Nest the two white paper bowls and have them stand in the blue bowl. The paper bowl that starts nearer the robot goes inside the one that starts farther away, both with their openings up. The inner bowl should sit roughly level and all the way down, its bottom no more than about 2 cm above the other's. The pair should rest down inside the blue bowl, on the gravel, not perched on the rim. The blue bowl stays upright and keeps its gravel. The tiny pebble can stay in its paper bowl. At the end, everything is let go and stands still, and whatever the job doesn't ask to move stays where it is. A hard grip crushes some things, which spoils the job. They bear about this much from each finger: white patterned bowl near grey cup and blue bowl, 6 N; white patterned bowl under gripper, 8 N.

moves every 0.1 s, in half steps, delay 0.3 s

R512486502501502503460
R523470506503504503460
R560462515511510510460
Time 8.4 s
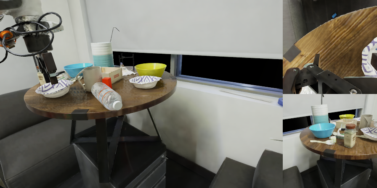C522 R417544382511599491433514573088e339455294

R593458520517516517460
R631466525525522526469
R658474534530526530478
R676484543534528531487
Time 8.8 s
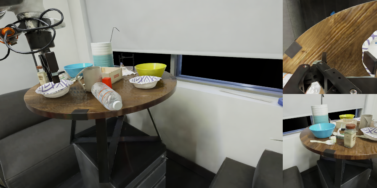C522 R422540383509600495436509576057e342453296

R685492548536528530500
R686496551537528528500
R688498549538528524500
R691500548539528522500
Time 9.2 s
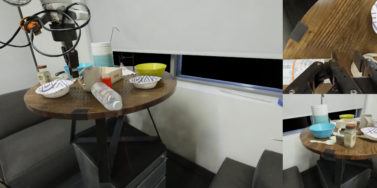C522 R443536387495599512448487584035e354448305

R692502546538528520500
R690506544539526516500
R689510541540526514500
R673516538536522513500
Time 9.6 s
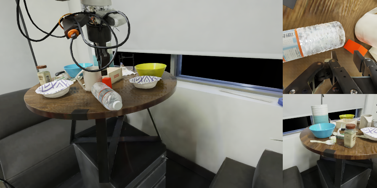C522 R468535392487593534465463586035e372446318

R656522534534520512500
R625528531528514510500
R601532531525512507500
R567530528520508505500
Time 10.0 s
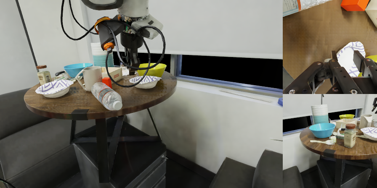C522 R493537397488584553480445581035e389449330

R540524525516504503500
R519510517510500501500
R509500512508498501500
R504492508506498500500
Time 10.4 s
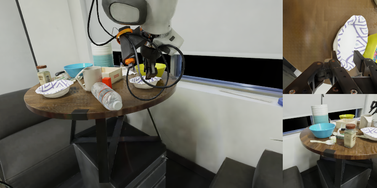C522 R505543401490578562487437577035e400453336

R502490505506498500500
R501490504
R501492504
R501494503
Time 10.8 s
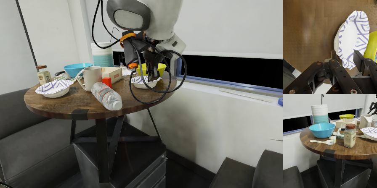C522 R506544402490577563488436576035e402454337

hold
hold
hold
hold
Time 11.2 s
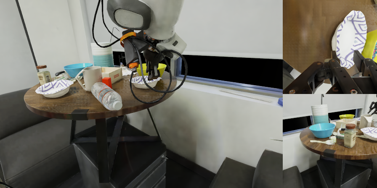C522 R506543402489575565487434574035e402454337

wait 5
R501524509498498499500
R502550518496496501500
R500564530496498501495
R501570539496498499495
R506562538497500497486
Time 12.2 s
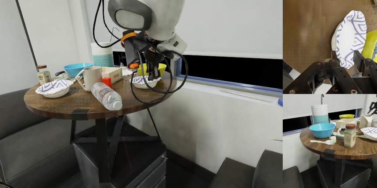C522 R506545403488575565487434574035e403455338

R504552535498502495490
R507538528498502495492
R505528521498504495500
R508516503498504495500
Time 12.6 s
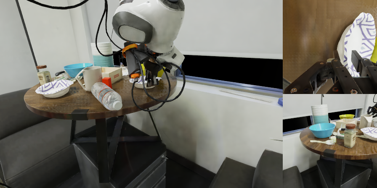C522 R505554408485576564486435574019e406458341

R510508489498504495500
R511504481498502495500
R511502476
R509502474
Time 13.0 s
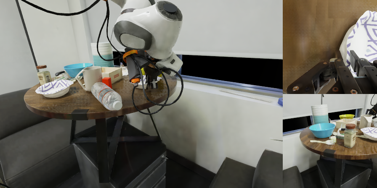C522 R505558410486576564486435575019e408459343

R507502473
R505502474
R502502477
R500502483
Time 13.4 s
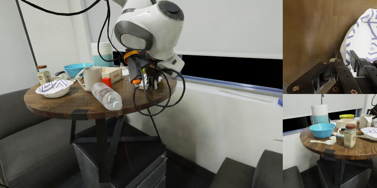C522 R507558407487576564486435575019e408459342

R496502488
R495502490
R494502492
R494502492
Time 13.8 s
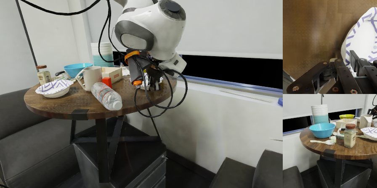C522 R508558406488576564486435575019e408459342

R494502492
R494502494
R493500495
R492500497
R492498497
R494498498
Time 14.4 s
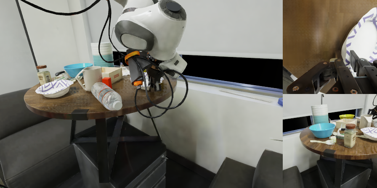C522 R508558405488576564486435575019e408459342

R496496499
R498496499
hold
hold
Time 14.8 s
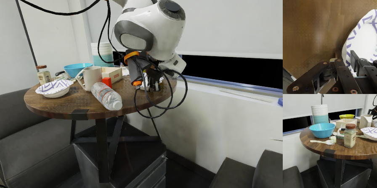C522 R507558405487577563485436575019e408459342

hold
hold
R504502501
R504502501
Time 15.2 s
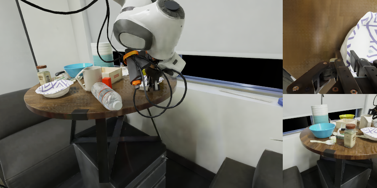C522 R506558405487577563485436575019e407458341

R504502501
hold
hold
hold
hold
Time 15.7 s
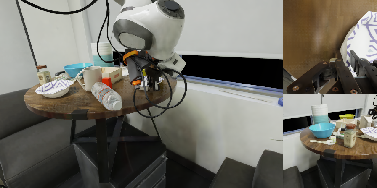C522 R507558405488577563485436575019e407458341

R500502506510502501500
R500504513518502504500
R501504515520502505500
R501504515522498504500
R500502517525498502500
R501502515520496503493
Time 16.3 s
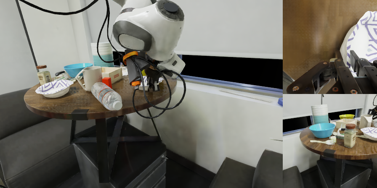C522 R506558405488575566488433574019e408458341

R500502513516496502493
R499502510512496502495
R500498511510496501500
R499498508510496501500
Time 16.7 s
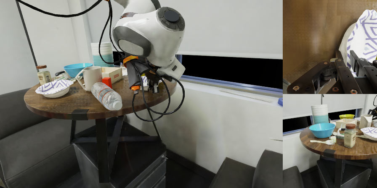C522 R506559406488570570489429569012e408459341

R499498508510496501500
R502498505508496501500
R503498503506496500500
R505498504
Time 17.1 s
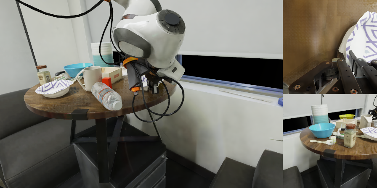C522 R506559407487569572488427568013e409459341

R505498504
R505498504
R503498503
hold
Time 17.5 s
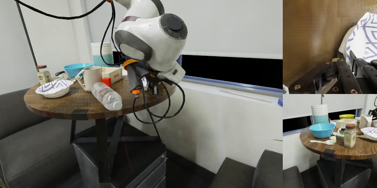C522 R506559407486566573488425565013e410460340

hold
hold
hold
R499490497
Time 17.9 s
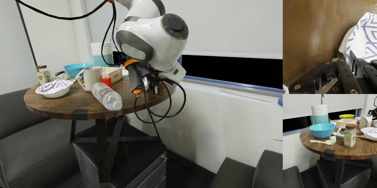C522 R506558408486566573487425565013e411460341

R499482496
R498466495
R496452494497498501500
R489434494496496501500
R483420494493494502500
R470408500491492501500
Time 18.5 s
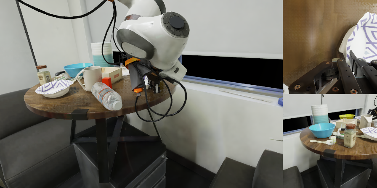C522 R507556408486566574486425564013e410460340

R457402508491492501500
R434404524489490500500
R413410537489488500500
R385424549487488500500
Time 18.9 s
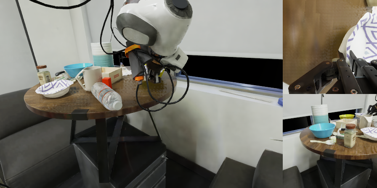C522 R506544410483566573483425564013e407457339

R364436554487486500500
R345454554487486500500
R337464553488486498500
R334478550489488496500
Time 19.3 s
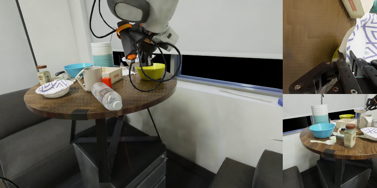C522 R494531418477569569477427565013e399453337

R335486548487488493500
R335496546487490493500
R338500545487490493500
R339504547488490492500
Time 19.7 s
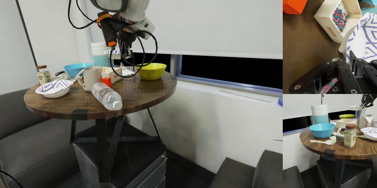C522 R471525429470571564471429564013e388449334

R344508547490490492500
R346510552491490490500
R350512553491490490500
R356514560489490490500
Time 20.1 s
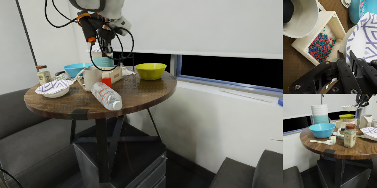C522 R447524440465573558464432564013e379446331

R361516563489488490500
R373518572491490488500
R384518578491490488500
R406520579493492489500
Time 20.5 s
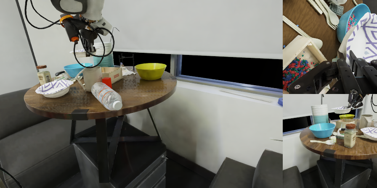C522 R424525452461576552457435562013e373445330

R425524582493492491500
R453522579494494492500
R475522578494496494500
R493522563496498494500
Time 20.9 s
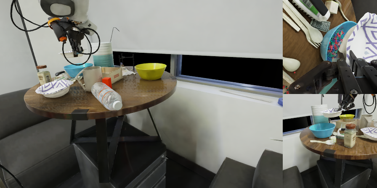C522 R405526463459578547450438560013e372446333

R504522550496500494500
R510516533496502492500
R512510519498504493500
R509504512498504493500
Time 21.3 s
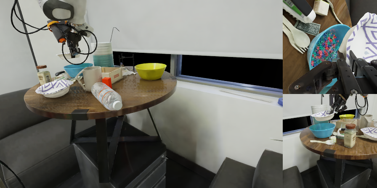C522 R400529472458579544447439559013e374447339

R508502507498504495500
R507502505498504495500
R507502505498504495500
R505504504499504496500
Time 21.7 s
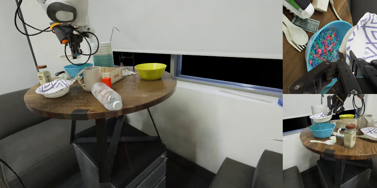C522 R400530474458580544447439559013e376447342

R503502503
hold
hold
hold
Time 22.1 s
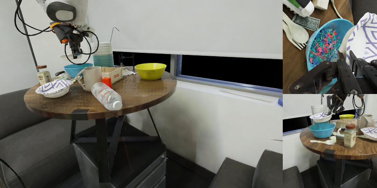C522 R401530475460581544446441560013e376447342

hold
hold
hold
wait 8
R509518505494500494500
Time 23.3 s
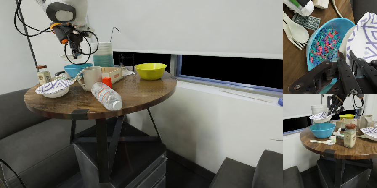C522 R401531475461581544446441560013e376448342

R518536510487500489500
R517538512487500489500
R515540522487500489500
R515536529488500492500
R515532529488500492500
R515528529490500492500
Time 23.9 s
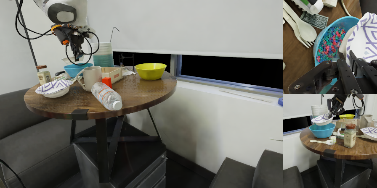C522 R403535474465585539443448563013e376448344

R512520527493500495500
R507516524493500495500
R504516518493500495500
R503518516493500495500
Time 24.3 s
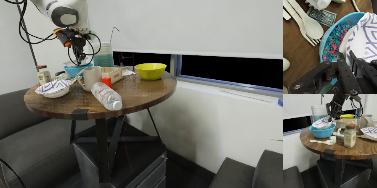C522 R405540475469589535441453566013e378449348

R503516516495502496500
R503514516
R503512516
R502508513498500499515
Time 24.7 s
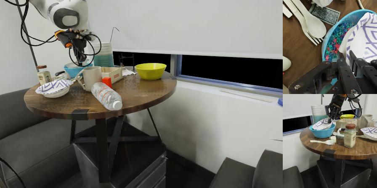C522 R406542476471590532440457567013e379450349

R502506513498500499515
R502504511498500499512
R502502513
R502502513
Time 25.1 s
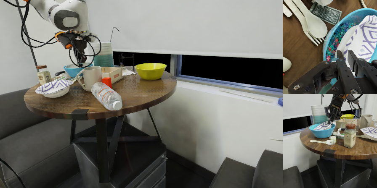C522 R406544476472590532440457567024e379450350

R502502513
R500502511
R501502509
R501500504
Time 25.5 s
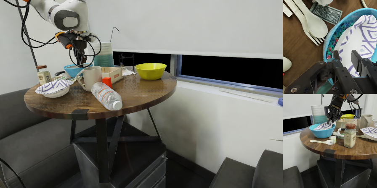C522 R406544477472591532440458568027e379451351

hold
hold
R499498497
R498498495
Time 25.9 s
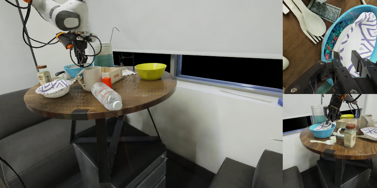C522 R406544478472591532440458568027e380451352

R498500495
R498500495
R498500495
R498500495
R498500495
R498500495
R499500497
R499498497
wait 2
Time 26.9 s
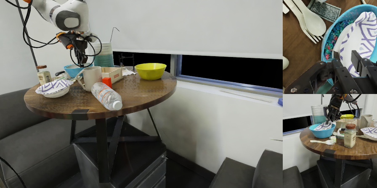C522 R406544478472591531440458568027e380451352

R508494490495500496500
R515490482489500490500
R522480474486500486500
R524468473484500486500
R522456467488500487507
R519450464489498488507
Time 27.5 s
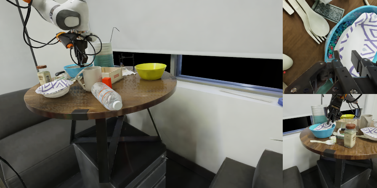C522 R408544476475593527438463569027e379451351

R504442442483492483506
R490436420476486477500
R467430395469480468500
R449428380467476461500
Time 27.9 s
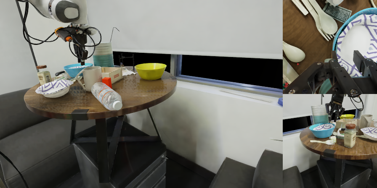C522 R411538470481596520435472571034e377449348

R431432370465474456500
R419442363466472452500
R411458362469472451500
R406472363469472449500
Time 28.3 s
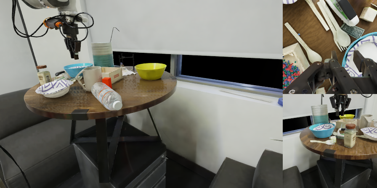C522 R405527455497600501424497565035e372447340

R400494367472472448500
R399510371472470448500
R407546385474470446500
R418574397477470445500
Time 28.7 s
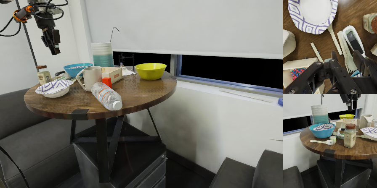C522 R391521435522596484419528551035e363445328

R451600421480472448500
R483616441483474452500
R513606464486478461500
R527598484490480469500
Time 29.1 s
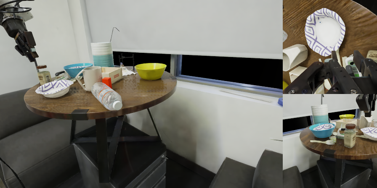C522 R376528419550583477424555534035e357445320

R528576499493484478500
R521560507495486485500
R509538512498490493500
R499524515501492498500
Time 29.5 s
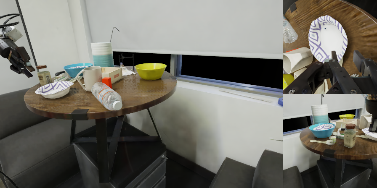C522 R379541412568569475435572523035e355445322

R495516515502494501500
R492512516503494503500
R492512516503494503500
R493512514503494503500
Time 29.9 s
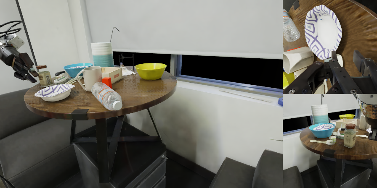C522 R381544412571566475438575521035e356445325

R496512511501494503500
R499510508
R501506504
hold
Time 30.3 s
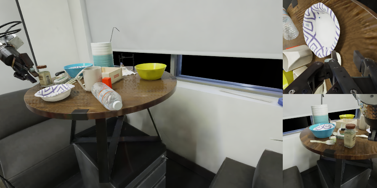C522 R380545413571567478437575520035e356445325

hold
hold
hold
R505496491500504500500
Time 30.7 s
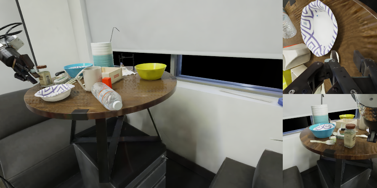C522 R380546414571567478436574520035e355445325

R511494481500506500500
R520490469500512500500
R526486456500518500500
R524486455500518500500
R518488455499518502500
R524510455500514500500
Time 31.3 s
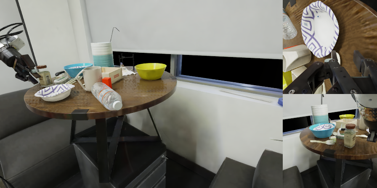C522 R382546413571567476437575521035e355445325

R532528456499512497500
R528530461499510497500
R531534471499506496495
R531530479500504494495
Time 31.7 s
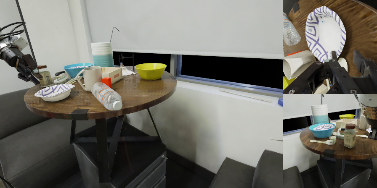C522 R387547408570566472438575524035e355445324

R531530483501504492495
R526530486501504492489
R523528489501504492489
R518524491501504492490
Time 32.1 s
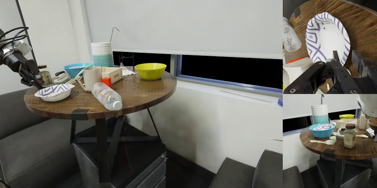C522 R391551405571564470441577523029e356445324

R515520495501504492500
R510516497501504492500
R510514495499504491500
R513512494498504489500
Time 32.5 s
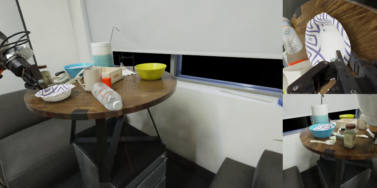C522 R394555403573560469444580522018e357445327

R513510492498504487500
R509506493498504489494
R505500491499504491494
R503496492500504494494
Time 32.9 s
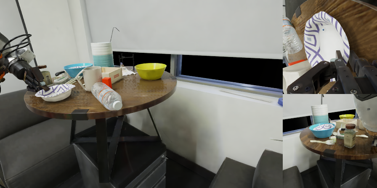C522 R396557403575558469446582521018e358445330

R501492492500504494500
R501490492500504494500
R501490492500504494500
R502492494500504494500
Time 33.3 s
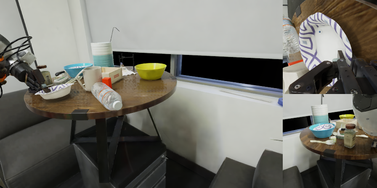C522 R396558403576557469447582520012e358445332

R501494498
hold
hold
R497500503
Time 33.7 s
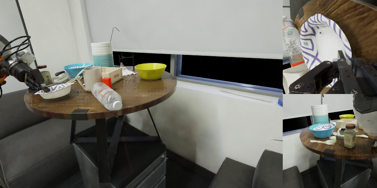C522 R397557402577554467450584521012e358445332

R497500503
R497500503
hold
hold
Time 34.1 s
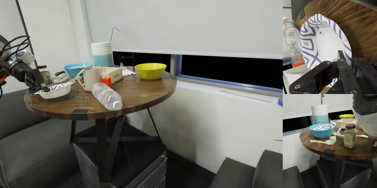C522 R397557402577554467450584521012e358445332

hold
hold
hold
R500490500
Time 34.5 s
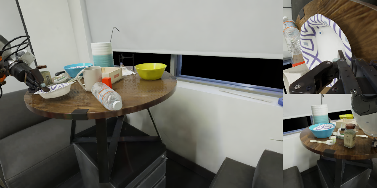C522 R396557402577554467450584521012e358445332

R500482500
R499464502501498503500
R499450502501494504500
R499430504502488507500
R497414503501486509500
R492398510501482509500
R489390519502480511500
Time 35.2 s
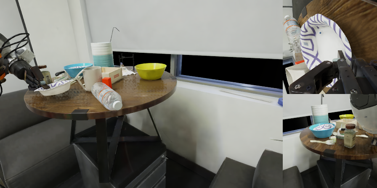C522 R396552404578554469450584521012e357445329

R482390545502478513500
R479394567501476515500
R476414600498474516500
R474434627498472518500
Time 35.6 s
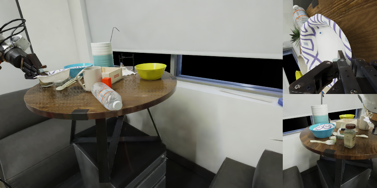C522 R395538409580556477447583518012e355445320

R476460653496470518500
R479482675496468518500
R485504688496466518500
R487516695496466518500
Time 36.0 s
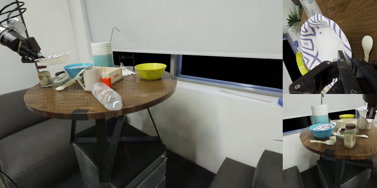C522 R391524424579560489441580512012e355446321

R489524693496466518500
R489526693494468517500
R490524679495470515500
R491524664495472515500
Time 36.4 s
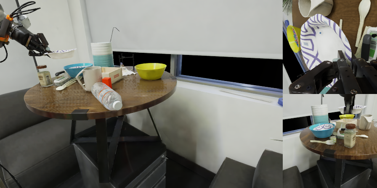C522 R388524449576565501435576502012e359446335

R493522640495474513500
R494520619496476511500
R496518590497482508500
R496516566500484506500
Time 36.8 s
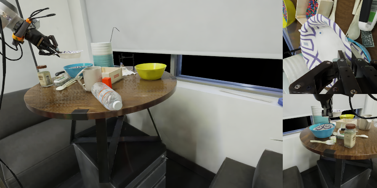C522 R386527471572569509431572492012e364450351

R497512544501488504500
R496506528499490504500
R498500518499492502500
R497498514499492502500
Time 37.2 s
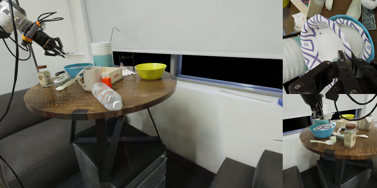C522 R386530481569571512430570488012e367453359

R498498512499492502500
R499500510499492502500
R499500508499494502500
R500500506
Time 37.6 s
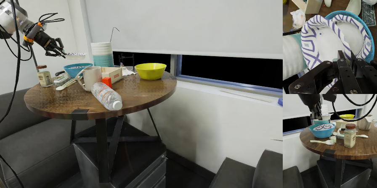C522 R386530482569571512430570488012e367454360

hold
hold
hold
hold
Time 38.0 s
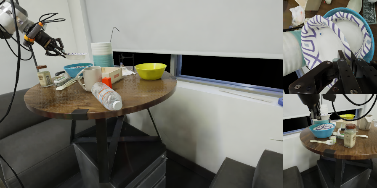C522 R386530483568572514430569485012e367454360

hold
R507520498499500508500
R513536500497500516500
R511538498497500516500
R515544495496500518500
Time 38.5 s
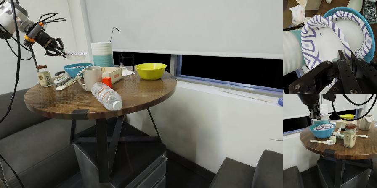C522 R386530484568572514429569485012e368454361

R512544491496500518500
R510544491497502516500
R508538490495502515500
R504530489496502511500
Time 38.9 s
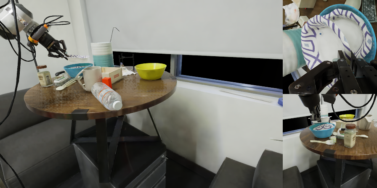C522 R388534485562577514425564484012e369454361

R500526489497500509500
R497526490497500509500
R496528488497500509500
R498528489497502509500
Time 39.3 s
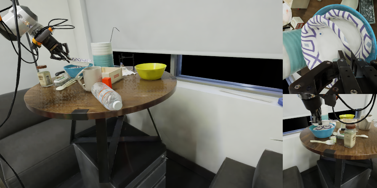C522 R390538485559580513422560484012e371455362

R498526489497502508500
R498522489497502508500
R498518489498500506516
R498514489498500506516
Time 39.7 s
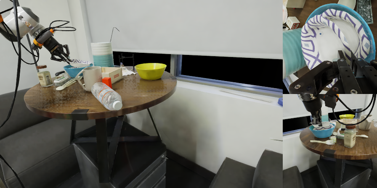C522 R390541485557581512420558483012e371455362

R498512489499502504514
R498510489499502504505
R498510489
R498508489
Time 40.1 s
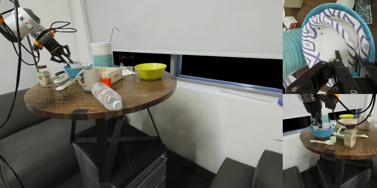C522 R390542485556582512420557483028e371455363

R499506491
R498500493
R498498495
R497494497
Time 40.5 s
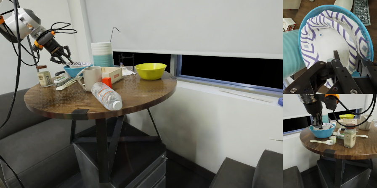C522 R389543484555583511419556483028e372455363

R499494497
R499494497
R501496498
hold
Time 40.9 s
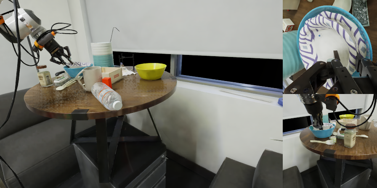C522 R389543484555583511419556483028e372455362

hold
hold
hold
R490498499499500508500
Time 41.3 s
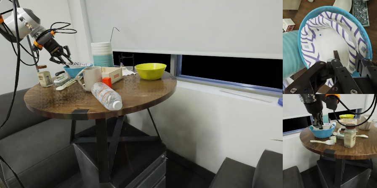C522 R389543483555583511419556483028e372455362

R479494495497500516500
R468482495497500520500
R463470496497498520500
R466450499496496518500
R472434501497496516500
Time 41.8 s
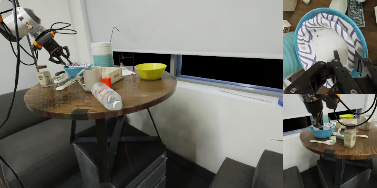C522 R387543482550586510415551484028e372454361

R482418502496498511516
R489408500495498509516
R494418500494500506514
R497432501494500504500
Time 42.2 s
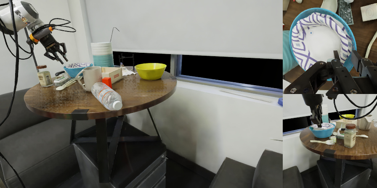C522 R382535482542590510411543483030e371453358

R499458502
R501480503
R501494503
hold
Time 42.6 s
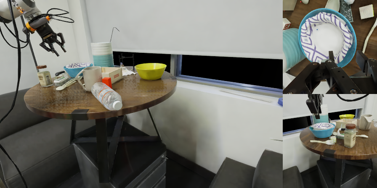C522 R381524481540591510410541483044e370452356

hold
hold
R501498504
R499500508
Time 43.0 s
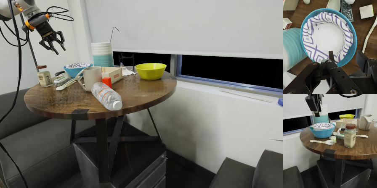C522 R381523481540591510410541483044e370452356

R499502508
R498504506
R499504504
hold
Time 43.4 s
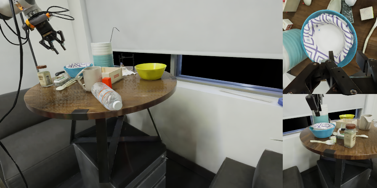C522 R381523481540591508410540482044e370452357

hold
R499496497
R499496497
hold
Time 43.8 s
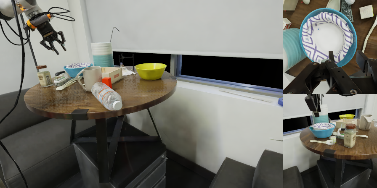C522 R381524482539592508410540481044e371453358

hold
R503498497
R503498497
R503498497
R503498497
R503498497
R503498497
R503500497
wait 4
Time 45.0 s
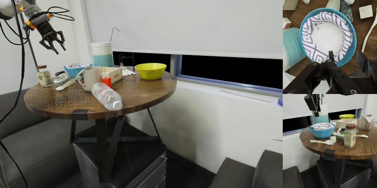C522 R381523482539592508410540482044e370453358

hold
hold
hold
hold
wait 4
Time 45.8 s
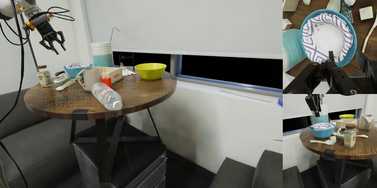C522 R381523481539592508410540481044e370452358

hold
hold
hold
hold
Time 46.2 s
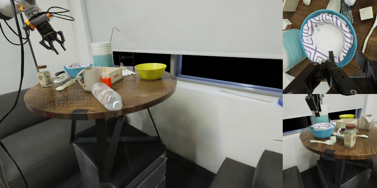C522 R381523481539592508410540482044e370452357

hold
hold
hold
hold
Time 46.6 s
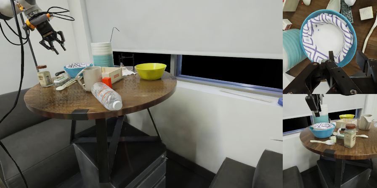C522 R381523481539592508410540482044e370452357

hold
hold
hold
hold
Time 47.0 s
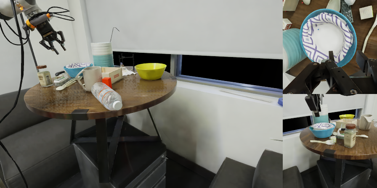C522 R381523481539592508410540482044e370452357

done
